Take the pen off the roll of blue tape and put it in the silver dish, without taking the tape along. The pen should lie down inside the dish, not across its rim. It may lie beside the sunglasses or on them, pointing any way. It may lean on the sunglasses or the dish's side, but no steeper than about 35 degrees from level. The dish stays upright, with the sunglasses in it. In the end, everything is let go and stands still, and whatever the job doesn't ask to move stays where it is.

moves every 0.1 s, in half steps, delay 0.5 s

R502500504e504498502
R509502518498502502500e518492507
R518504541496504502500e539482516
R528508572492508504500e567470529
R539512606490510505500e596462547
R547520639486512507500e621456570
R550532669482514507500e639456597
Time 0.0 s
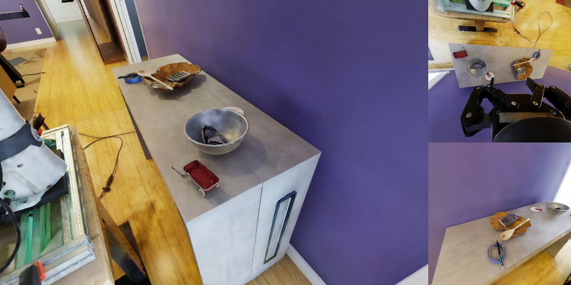C540 R456489390492596528448472581087e358435311

R546548697478514505500e650462624
R533568722476514503500e651474652
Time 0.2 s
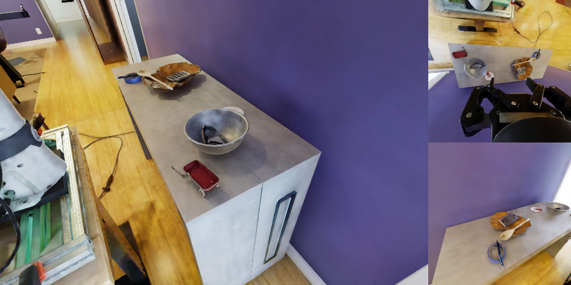C540 R457490393492596527449472581087e361433312

R514588743474516503500e643492677
R489608760474516501500e630512699
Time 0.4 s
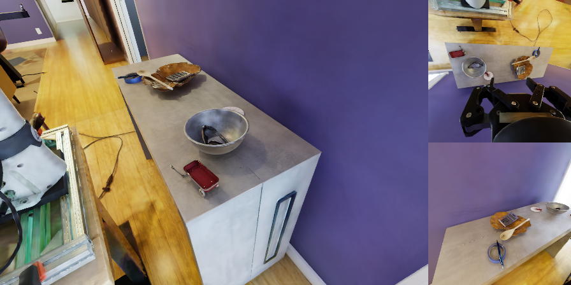C540 R458491401491596526451473583087e367431314

R494582690480512499500e592518655
R474596697482512497500e578534662
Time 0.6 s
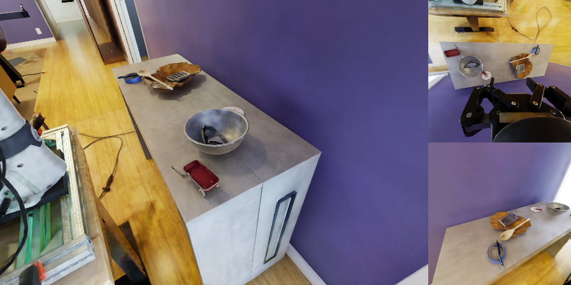C540 R460494414490597523454475585087e376428320

R448612706484512495500e562552669
R406638732484514493500e542574690
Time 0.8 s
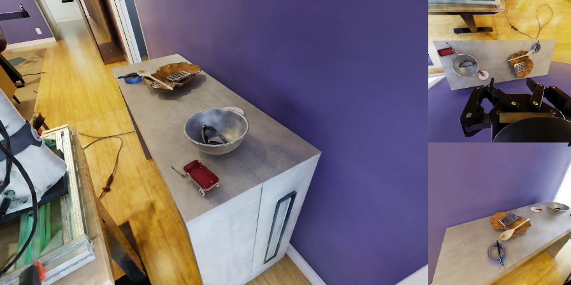C540 R460500431490598519457479588087e385427331

R425610678488510493500e524564651
R405632677488510491500e508580661
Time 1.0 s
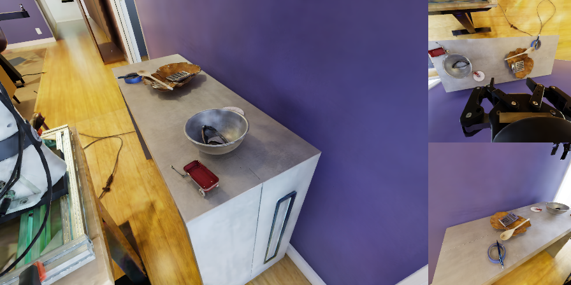C540 R457509449490599513460484590087e393427342

R389648669489510489500e492596660
R357668673489512487500e474616665
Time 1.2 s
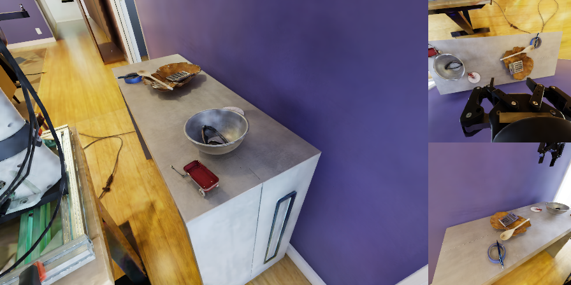C540 R454516461490599511462486592087e398430354

R393630631493508490500e476594625
R378640620493508490500e464604620
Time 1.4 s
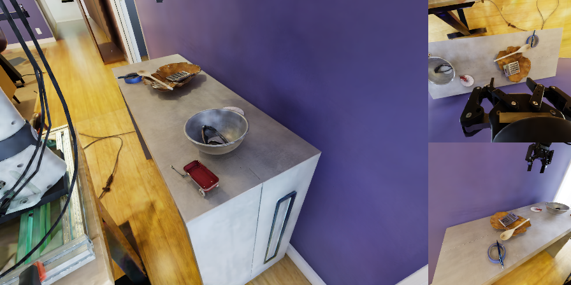C540 R443527478491599508464490593087e400434365

R375640606495508490500e457610608
R361646597497508490500e447616601
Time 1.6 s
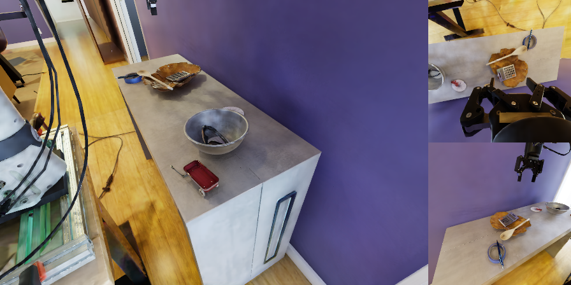C540 R434537488492600505466492594087e399440376

R353648587497508490500e441618591
R366636569499506490500e444610575
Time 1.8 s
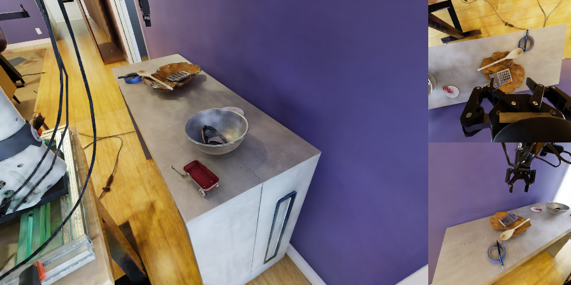C540 R421550499494600503467495594087e397446386

R399606555498506492500e455592558
R440568541500504492500e470568539
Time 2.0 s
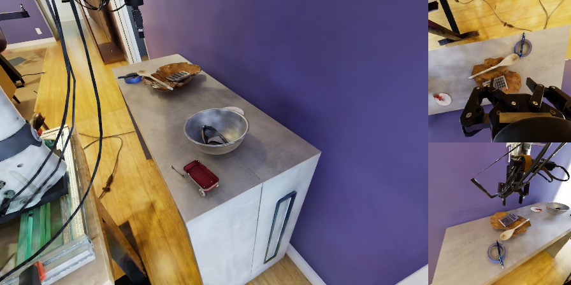C540 R411560505495600501468497595087e394453393

R480530531502504494500e487542521
R505504524502504496500
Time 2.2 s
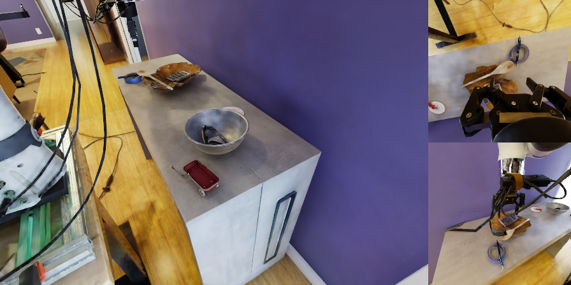C540 R399571511496600500469499595087e390460400

R513492519
R513492515
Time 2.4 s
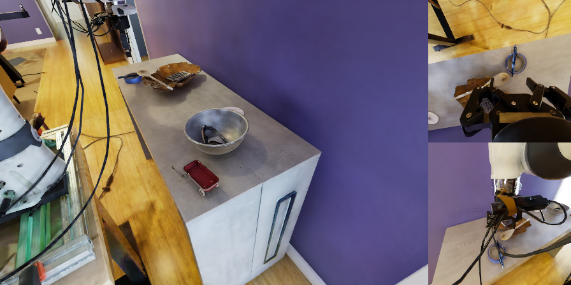C540 R388582514498600499470501595087e386467404

R511496511
R510498506
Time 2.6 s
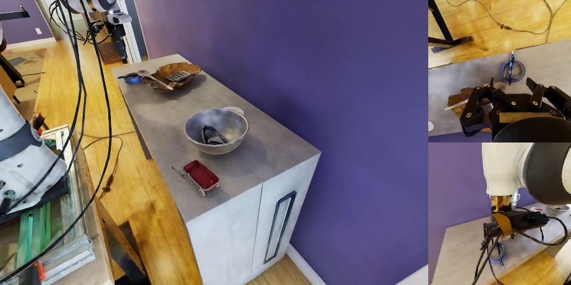C540 R383586515498600499470501595087e384471406

R508500504
R506500502
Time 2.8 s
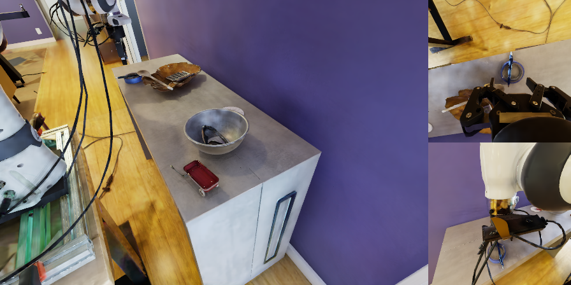C540 R384586516498600499471500596087e384472407

hold
hold
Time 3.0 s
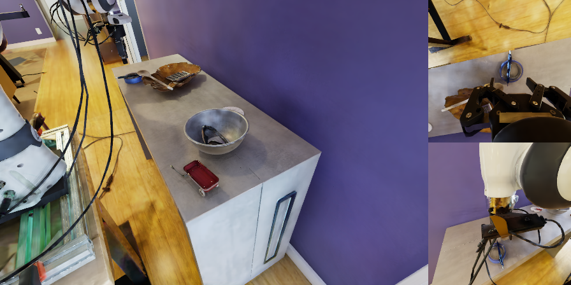C540 R384586517498600500471500596087e384472407

hold
hold
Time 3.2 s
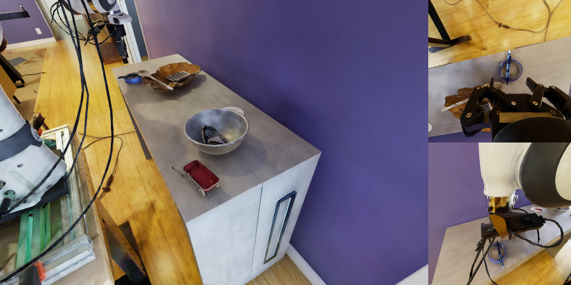C540 R385585518499600500471500596087e384472407

hold
hold
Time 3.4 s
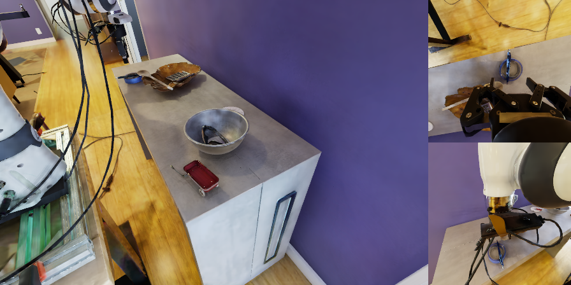C540 R385586518500600500472500596087e384472407

R498522504500502500460
R497546510500504500460
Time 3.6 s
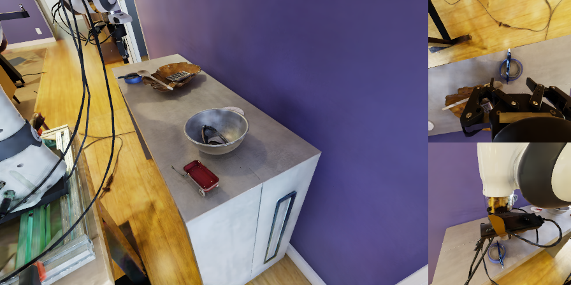C540 R385586518500600499472500596087e384473407

R497564510500504500460
R497572512502502500460
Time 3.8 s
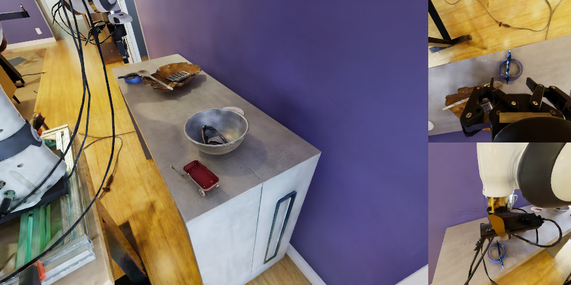C540 R385586518500600499472501596087e384473407

R497566512504500500464
R497554514504500500475
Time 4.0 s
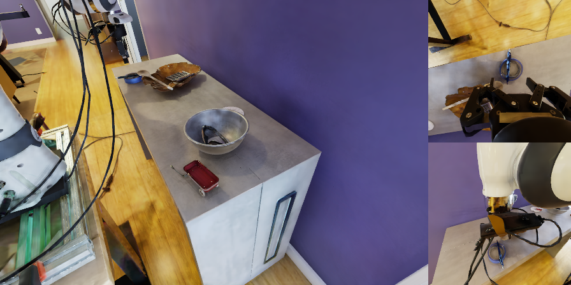C540 R385586518500600499472501596084e384473408

R497540514504500500485
R497524514506500500495
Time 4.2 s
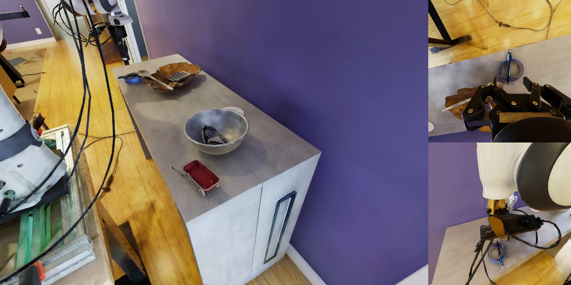C540 R385589517500600498473502596064e384475409

R497518514
R497516512
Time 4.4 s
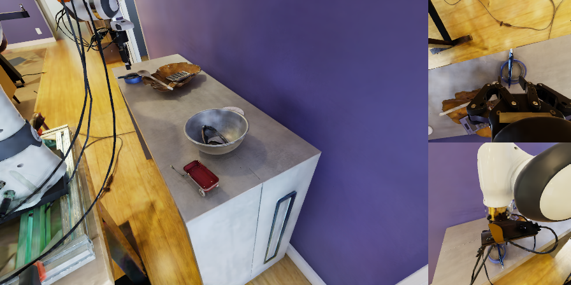C540 R385595517500600497473503596043e384478410

R497516512
R497520512
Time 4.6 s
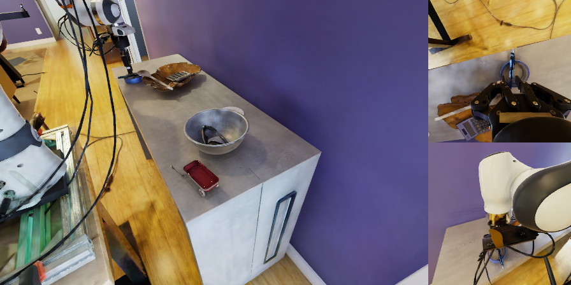C540 R385599517500600497473503596028e384481411

R497522512
R497518510
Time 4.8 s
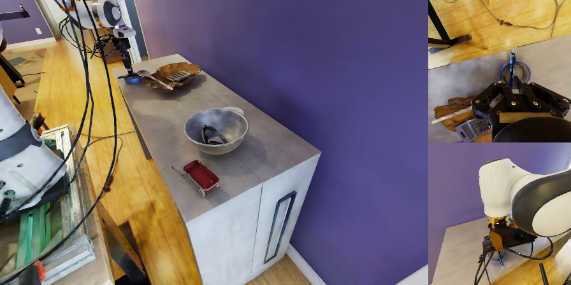C540 R385600518500600497473503596028e384482411

R497512510
R497506510
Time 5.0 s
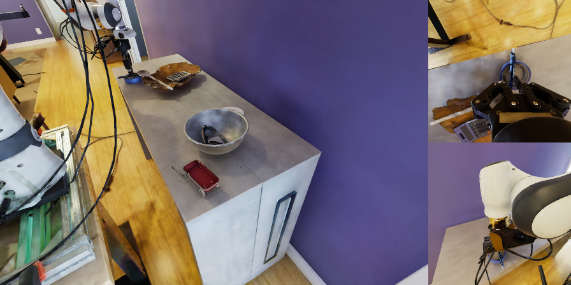C540 R385601518500600498473502596028e384483411

R497502512
R497502510
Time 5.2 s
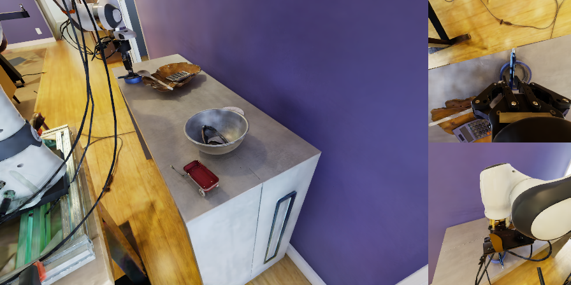C540 R385603518500600498473502596028e384483412

R498502508
R496504504
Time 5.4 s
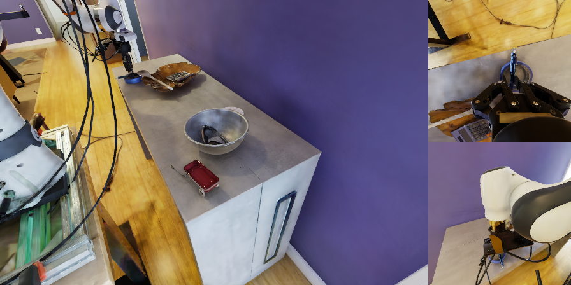C540 R385604518501600498473502596028e384484412

R496502502
hold
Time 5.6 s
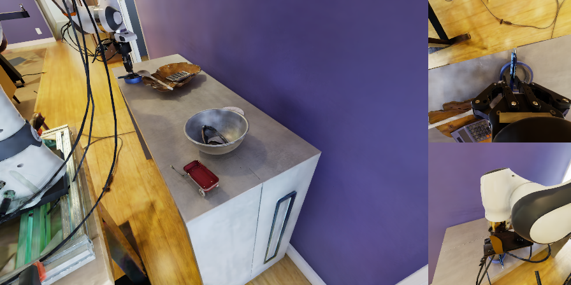C540 R385604518501600498473502596028e384484412

hold
hold
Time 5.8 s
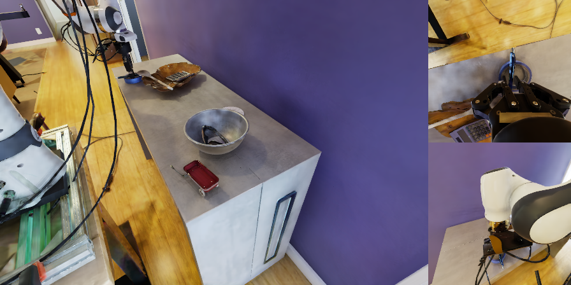C540 R385604519501600499473501596028e384485412

hold
hold
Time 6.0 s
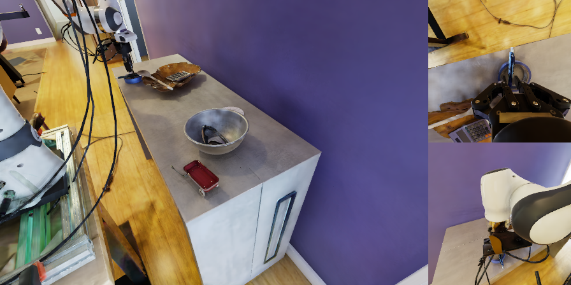C540 R385604519501600500473500596028e384485412

hold
hold
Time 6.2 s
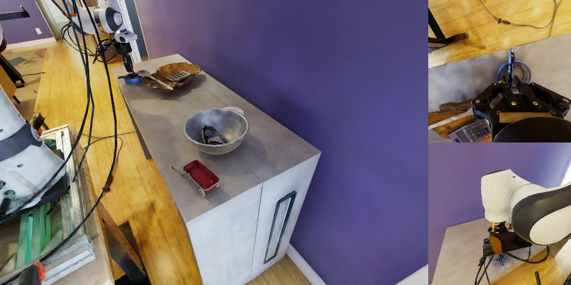C540 R385604519500600500473500596028e384485412

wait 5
R500498498498500502472
R500498498498500500472
R500500498498500500475
R502500498498500500485
R502500498498500500489
R502500498498500500489
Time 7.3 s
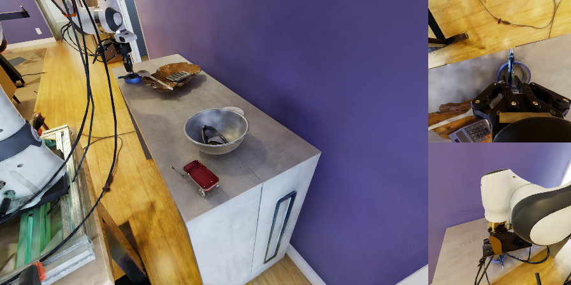C540 R385604519500600500473500596025e384485412

R502500498498500500489
hold
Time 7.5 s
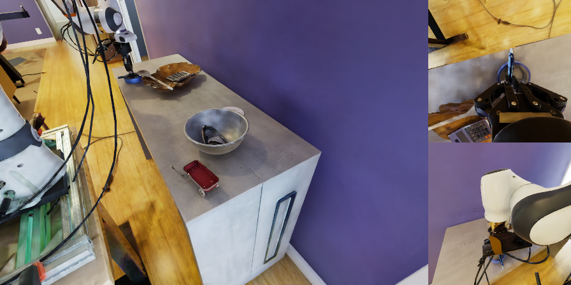C540 R385604519500600500473500596011e384485412

hold
hold
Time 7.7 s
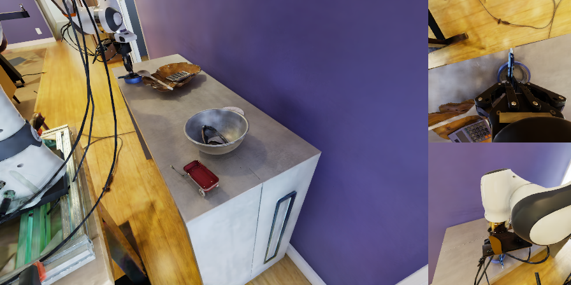C540 R385604519500600500473500596011e384485412

hold
R502488500
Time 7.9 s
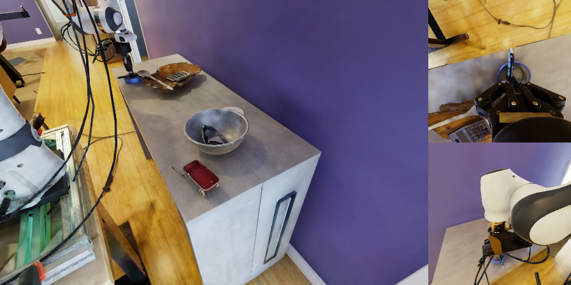C540 R385604519500600499473501596011e384485412

R502472500
R502436500
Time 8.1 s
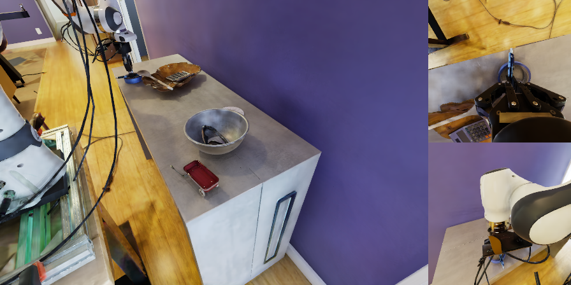C540 R384604519500600499473501596011e384485412

R502404498
R513376481
R526362461
R524396455
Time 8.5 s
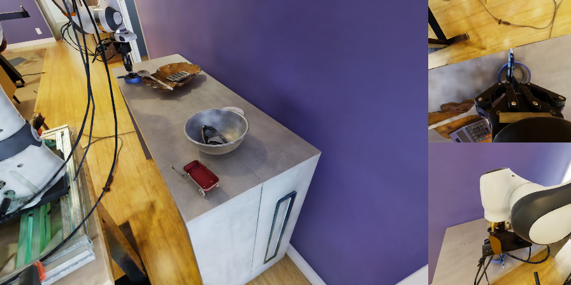C540 R384604519500600499473501596011e384485412

R520436453
R510474458
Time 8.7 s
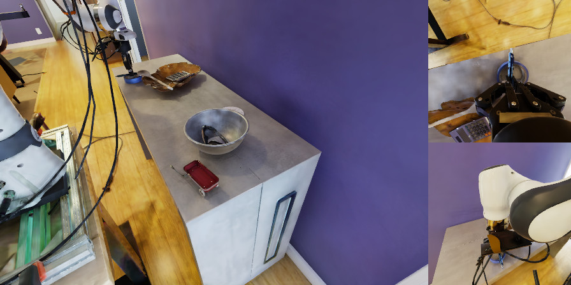C540 R384600520500600499473501596011e384483411

R506496466
R503502472
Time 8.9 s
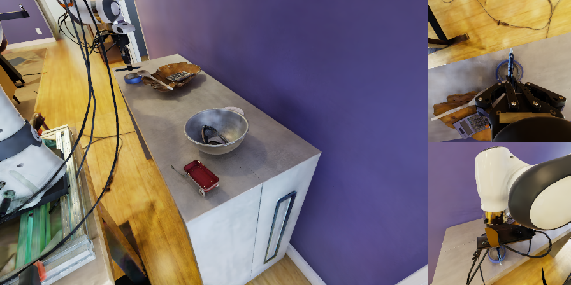C540 R385590521500600500474500596011e384478410

R503498478
R503498486
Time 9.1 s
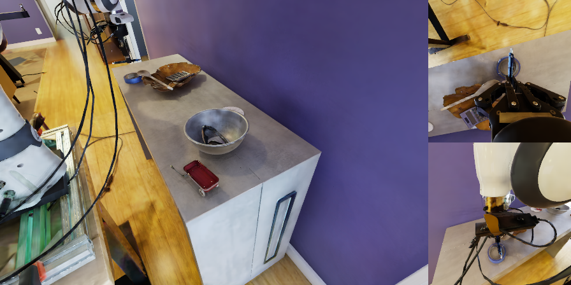C540 R387583520500600500475500597011e384474408

R503498490
R502500496
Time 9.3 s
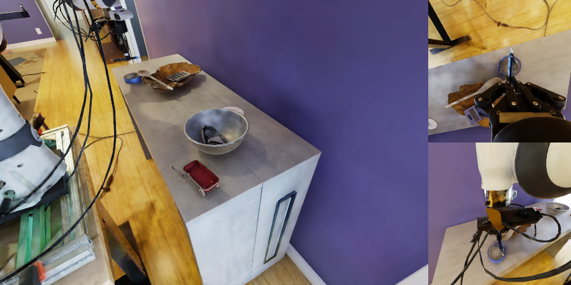C540 R387582518500600499475501597011e385472407

hold
hold
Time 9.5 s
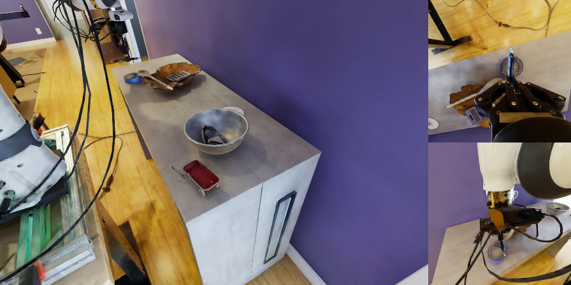C540 R387583517500600499474501597011e385471406

R502502504
R502502504
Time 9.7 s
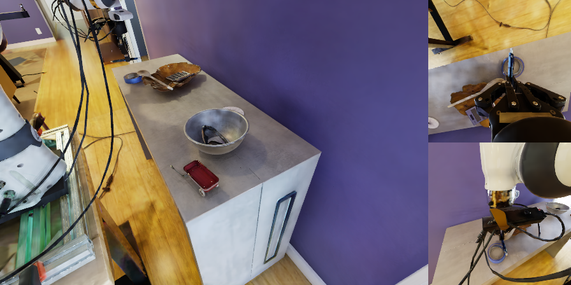C540 R387582516499600499474501596011e385469406

R502502504
R502502504
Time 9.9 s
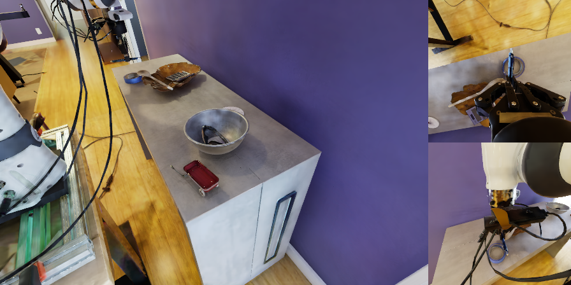C540 R387582515499600499473501596011e385469405

R502502504
R502502504
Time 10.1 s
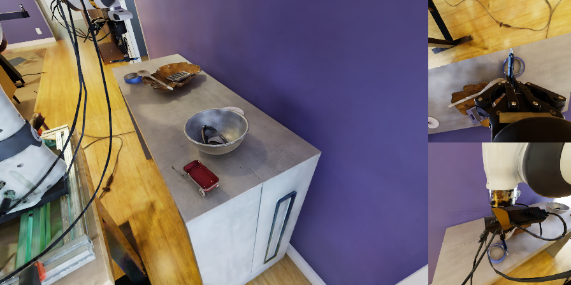C540 R387582515500600499473501596011e385469405

R500502504
R500502504
R500502504
R500502504
R500502504
R500502504
R500502504
R500502504
R514502501e506500500
R551502491e518492495
R607502473e539480488
R673500449500498500490e563466477
R733500412e584448462
R773494368e599430443
R694486384e573434446
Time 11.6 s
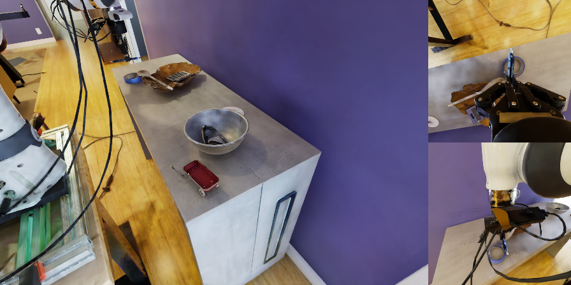C540 R389582515501600499473501596011e385469405

R692480349500498506490e574422430
R696480312500496508490e570414415
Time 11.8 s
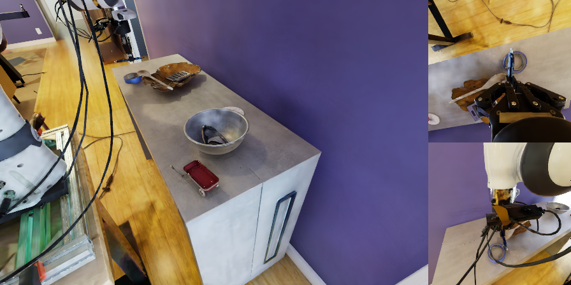C540 R399583515502600499473501596011e388468405

R634482345502496508490e548426426
R658484300502498508490e557420411
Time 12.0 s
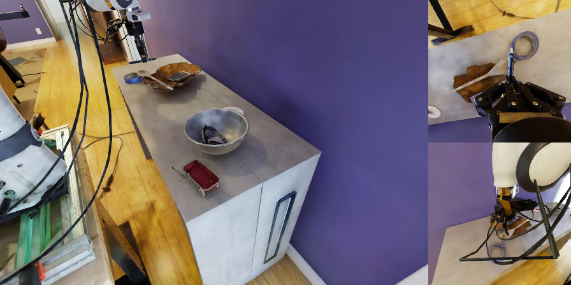C540 R421584509504600499473502596011e395467404

R664484258504500508490e557416395
R612484303504500508490e538430412
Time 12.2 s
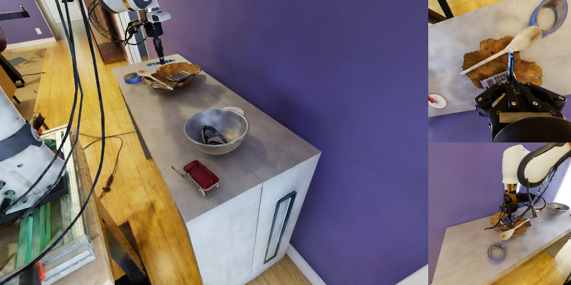C540 R440584500505600498473503596011e402464400

R616484266503500510490e539426396
R599484239505500510490e532424383
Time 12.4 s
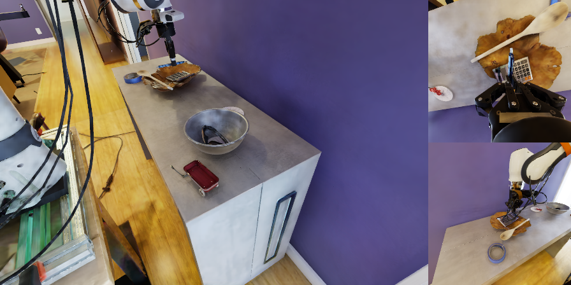C540 R457584488505600497472504596011e407460396

R556484299506500508490e517436407
R550486272508502508490e511434394
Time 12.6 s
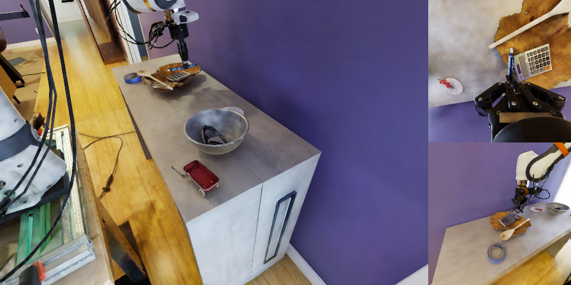C540 R471584474505600497472505596011e412456391

R530486261508500506490e502434390
R515488242508500506490e496434384
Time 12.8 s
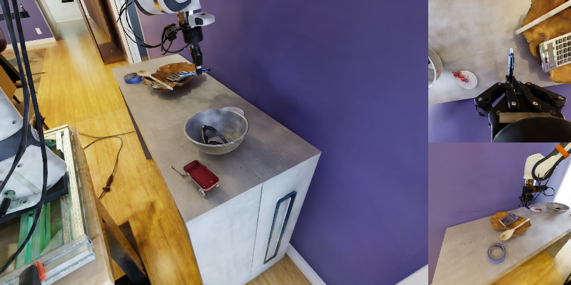C540 R484584457505600496472505596011e416453385

R499490246510502506490e488438383
R477488281510502506490e479444395
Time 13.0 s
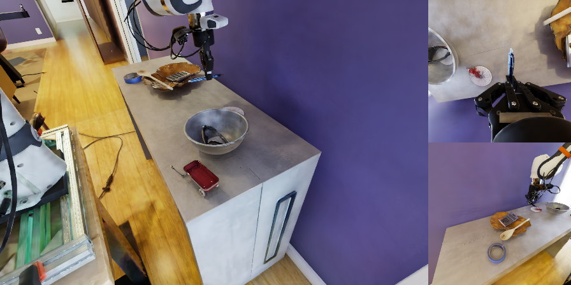C540 R495584439504600495473506596011e420449379

R460486336510500504490e472452414
R455486400510500503490e469462438
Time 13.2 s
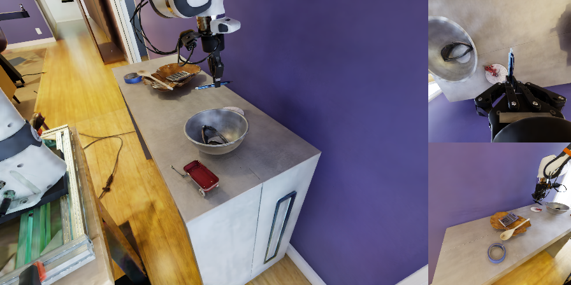C540 R500584423503600495473505596011e422446373

R456486456510500503490e470472458
R460488490510500503490
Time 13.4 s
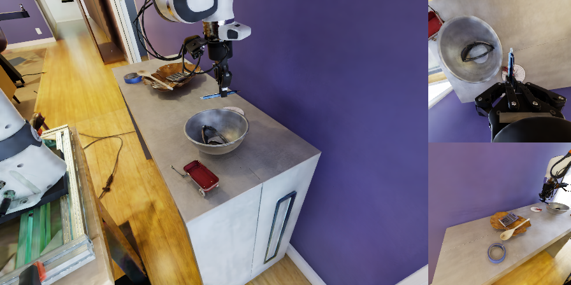C540 R505585402502600495473505596011e423443366

R468488502508500502490
R472490505508500500490
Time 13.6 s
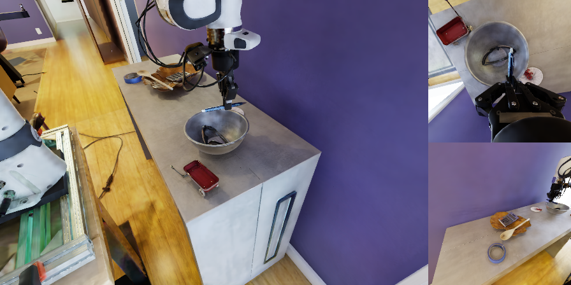C540 R505585386501600495474505596011e423440360

R474492505506500500490
R474492505506500500490
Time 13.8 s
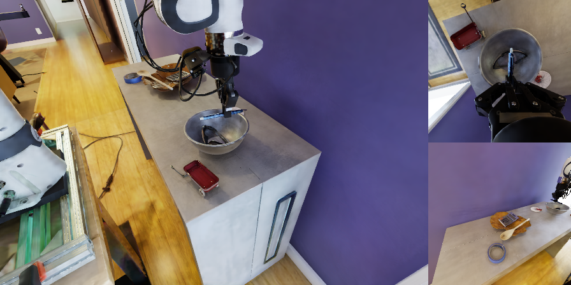C540 R504584380500600496474504596011e422439357

R476492503506500502490
R484492503
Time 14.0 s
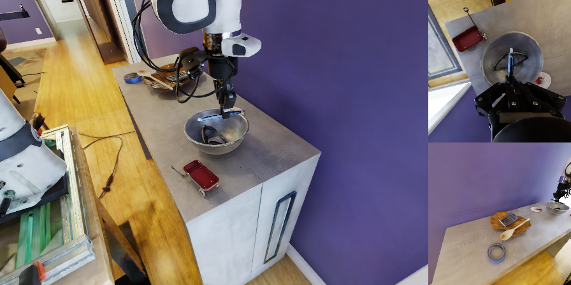C540 R503584380500600497473503596011e422438356

R492494500
hold
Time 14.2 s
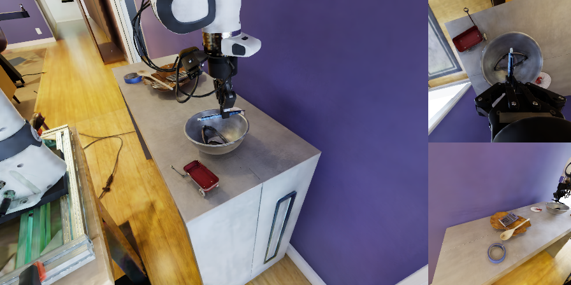C540 R502584380500600497473503596011e422438356

hold
R504504498
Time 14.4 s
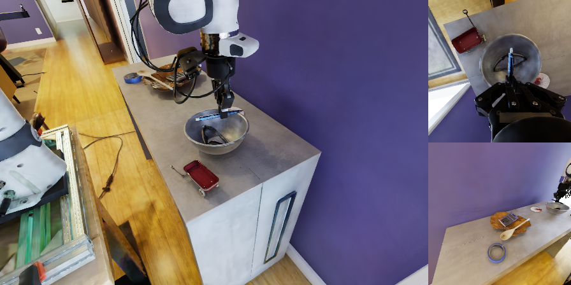C540 R500584380500600498473502596011e421437356

R504504498
R504504500
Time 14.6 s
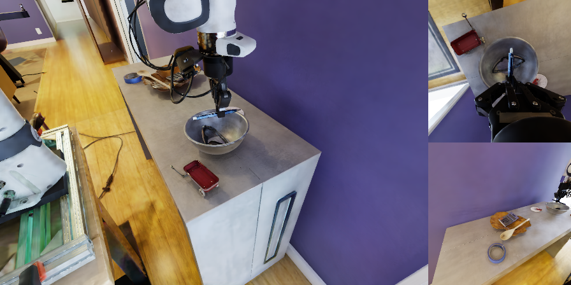C540 R499583381500600500473500596011e420437355

R504504500
R504504500
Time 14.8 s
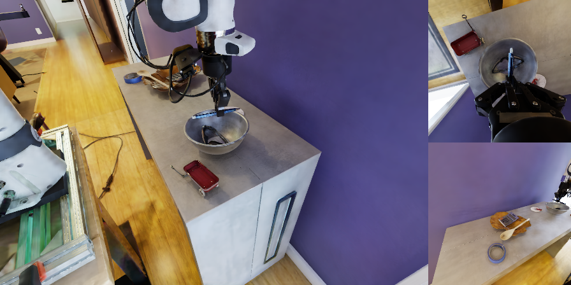C540 R499583380500600500473500596011e419436354

R504504500
R504504500
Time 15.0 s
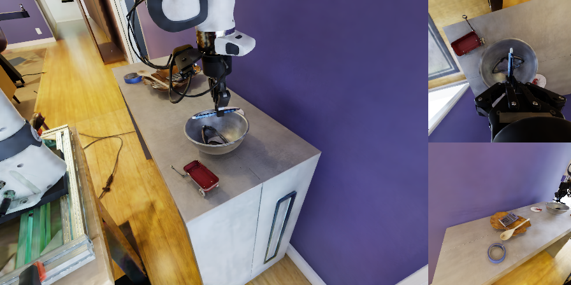C540 R499583380500600500473500596011e419436354

R504504500
R504504500
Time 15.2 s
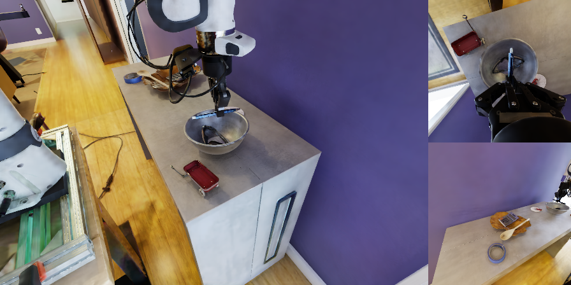C540 R499583380500600500473500596011e419436354

R504504500
R504502500
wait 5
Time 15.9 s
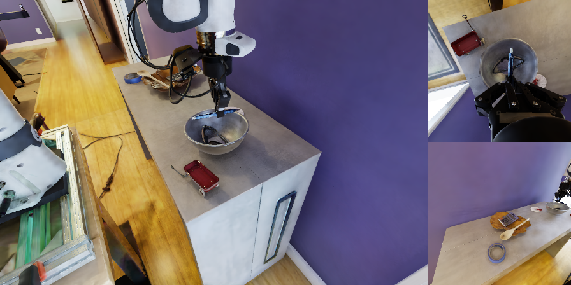C540 R499583380500600500473500596011e420437354

hold
R496528500
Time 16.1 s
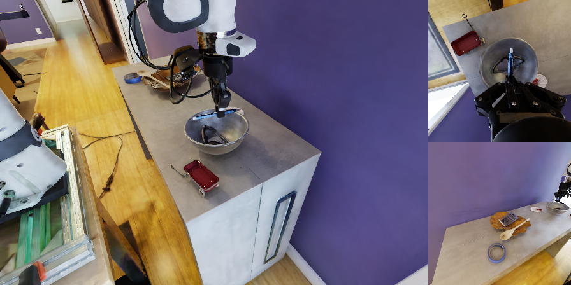C540 R500583380500600500473500596011e420437355

R496550502
R496566502
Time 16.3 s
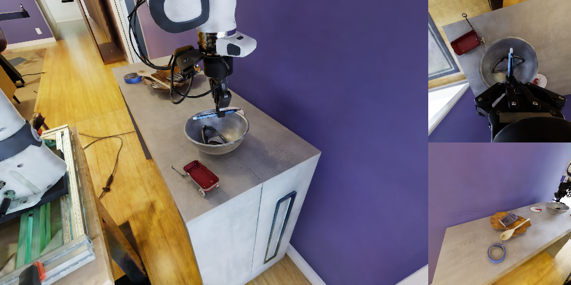C540 R500583380500600500473500596011e420437355

R500568502
R504562502
R506550502
R508538502
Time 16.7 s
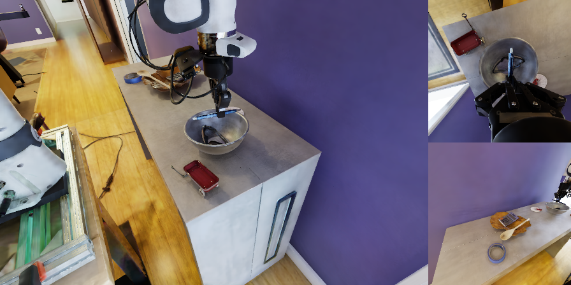C540 R499585380499600500473500596011e421438355

R510528503
R510522503
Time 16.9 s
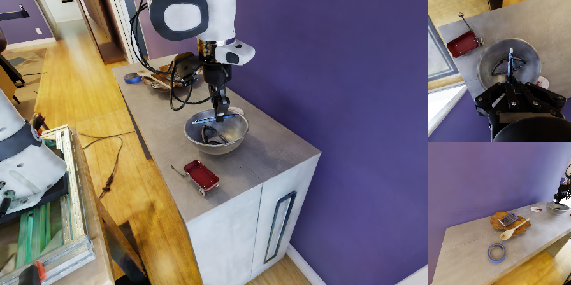C540 R498590380498600499473500596011e424440357

R508520502
R508520502
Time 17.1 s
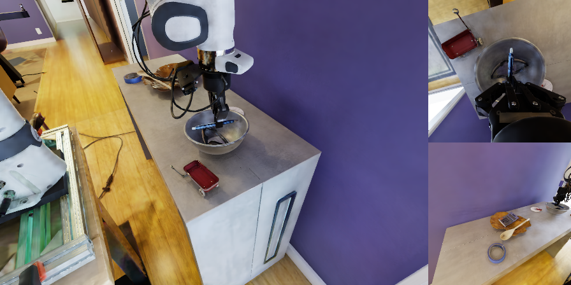C540 R498594380498600499473500596011e426442359

R506522502
R506516502
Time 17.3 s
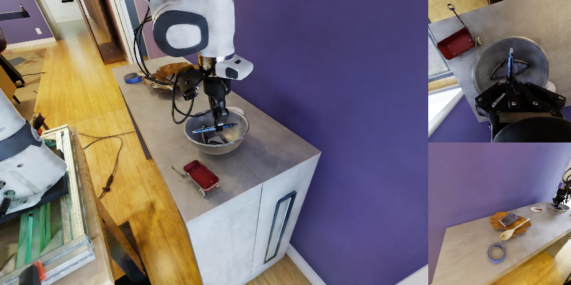C540 R498597380498600499473500596011e428443360

R506510502
R508504502
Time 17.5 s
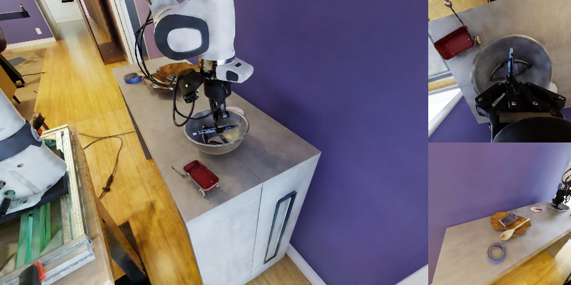C540 R498598380498600499473500596011e429444361

R508502502
R506500500
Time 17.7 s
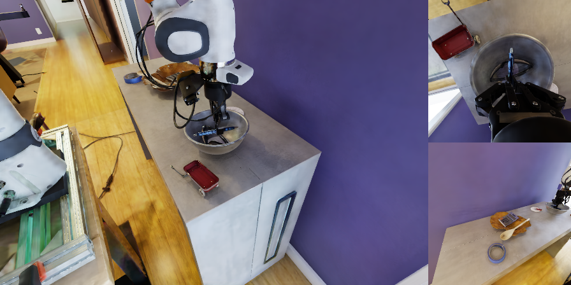C540 R498599380498600499473500596011e430445361

hold
hold
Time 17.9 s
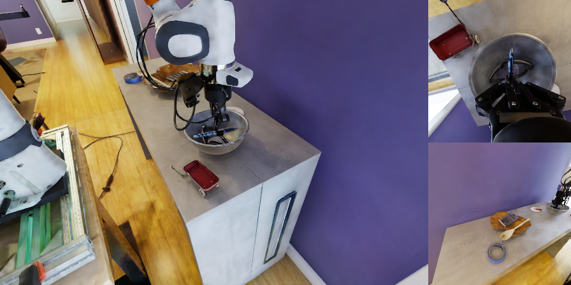C540 R498601380498600499473500596011e430445362

hold
hold
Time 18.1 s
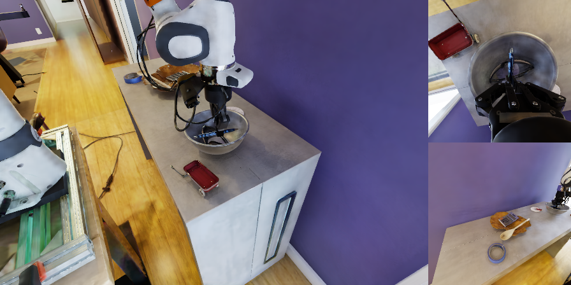C540 R499601380499600499473500596011e431446362

hold
R496500500500500500519
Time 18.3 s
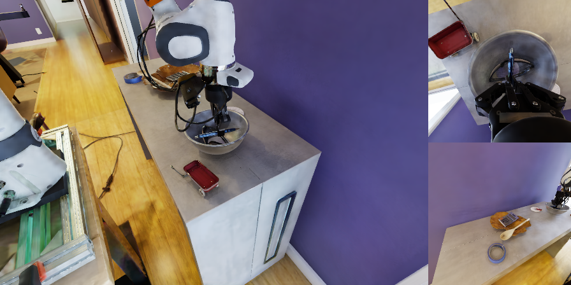C540 R499601380499600499473500596011e431446362

R498500500500500500519
R498500500500500500519
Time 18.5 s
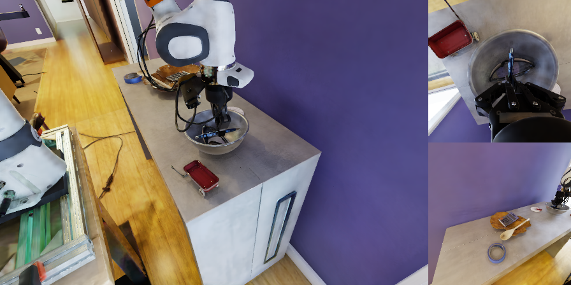C540 R499601380499600500473500596011e431446362

R498500500500500500510
hold
hold
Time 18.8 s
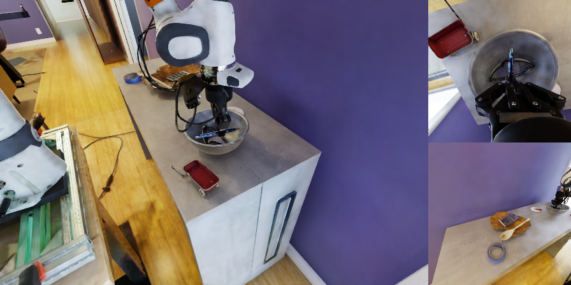C540 R499601380499600500473500596011e431446362

hold
hold
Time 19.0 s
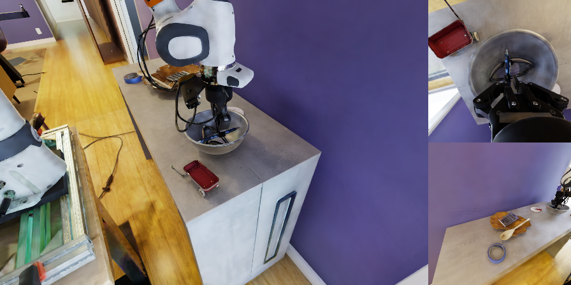C540 R499601381499600500473500596029e431446362

hold
hold
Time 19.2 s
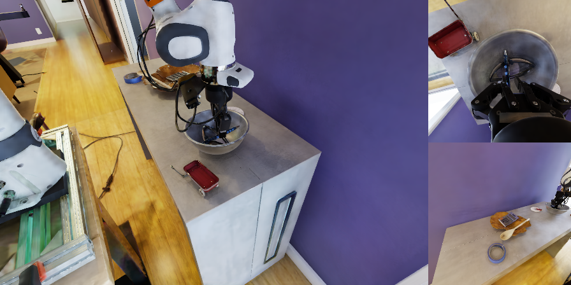C540 R499601381499600500473500596030e431446362

hold
R498482500
R498464500
R498424500500500500527
R498386498500500500527
R492354496498500502540
R484336493498502502540
R478374493498502502535
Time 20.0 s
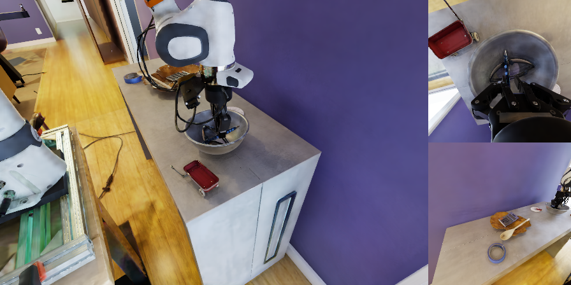C540 R499601381500600500473500596030e430445361

R474420491498504502526
R475464487496504502516
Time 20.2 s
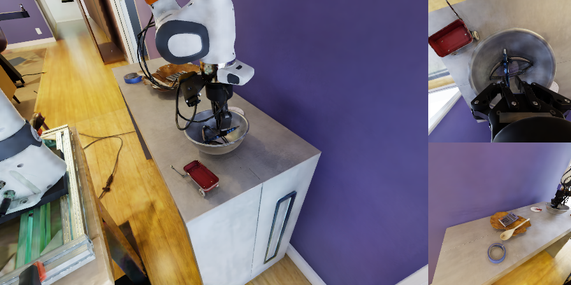C540 R501596381501600500473500596042e428443360

R479490485494504504506
R485496487492504504500
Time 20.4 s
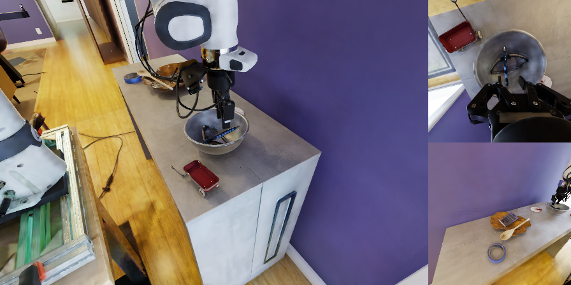C540 R502586382501600501472499596061e423439356

R491494490492502504500
R494492492494502502500
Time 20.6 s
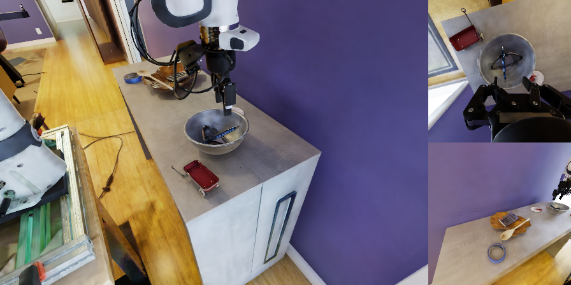C540 R501577382501600503472498596080e418435353

R496492496
R500492498
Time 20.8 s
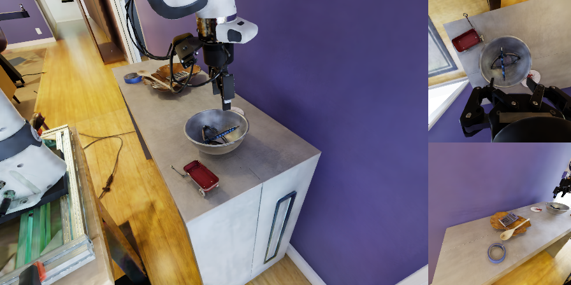C540 R500576382501600503472498596087e416434351

R500492500
R500494500
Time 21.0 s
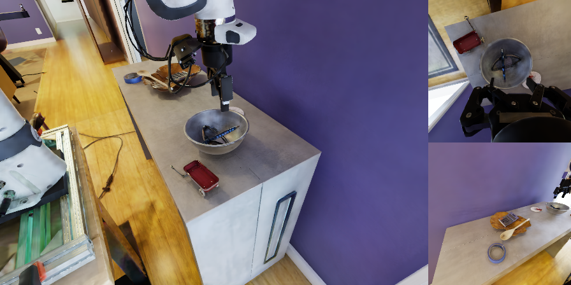C540 R499577381500600501473499596087e416434351

hold
hold
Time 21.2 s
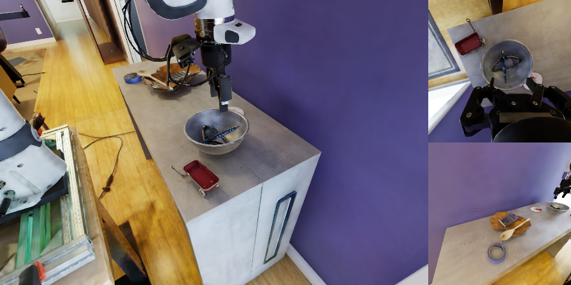C540 R499577381500600499473501596087e416434351

hold
hold
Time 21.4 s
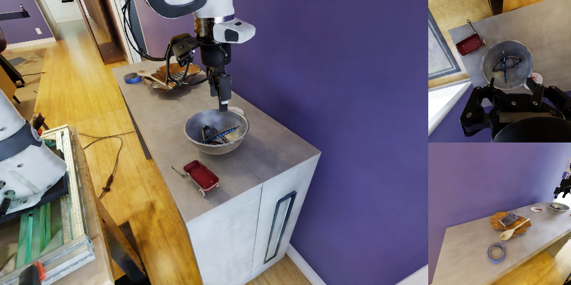C540 R499576380500600499473501596087e415434351

hold
hold
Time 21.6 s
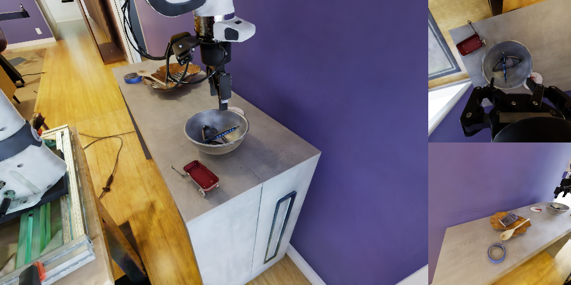C540 R499575380500600499473501596087e415434351

hold
hold
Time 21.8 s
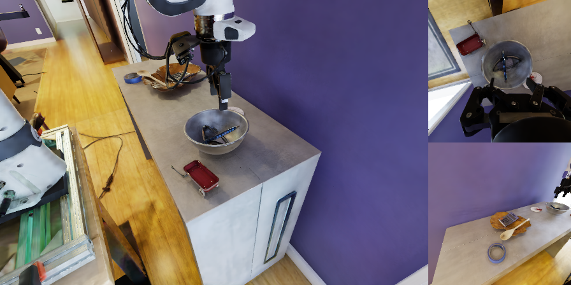C540 R499575380500600499473501596087e415434351

hold
hold
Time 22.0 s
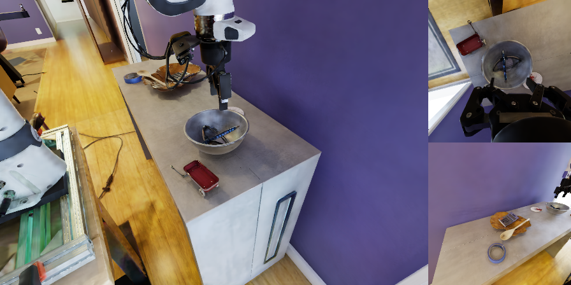C540 R499575380500600499473501596087e415434351

hold
hold
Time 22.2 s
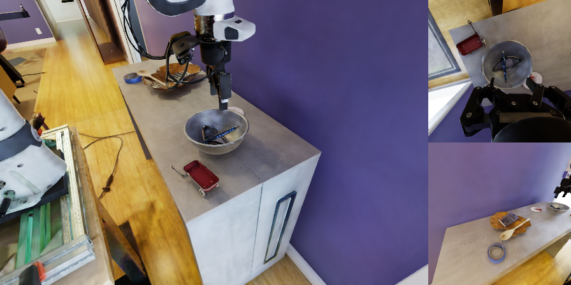C540 R499575380500600499473501596087e415434351

hold
hold
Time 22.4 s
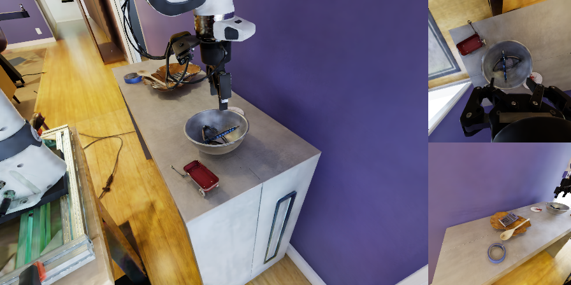C540 R499575380500600499473501596087e415434351

hold
hold
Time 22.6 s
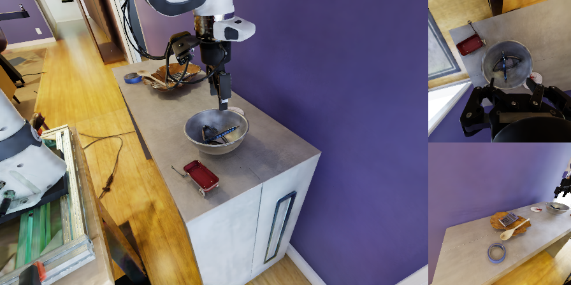C540 R499575380500600499473501596087e415434351

done
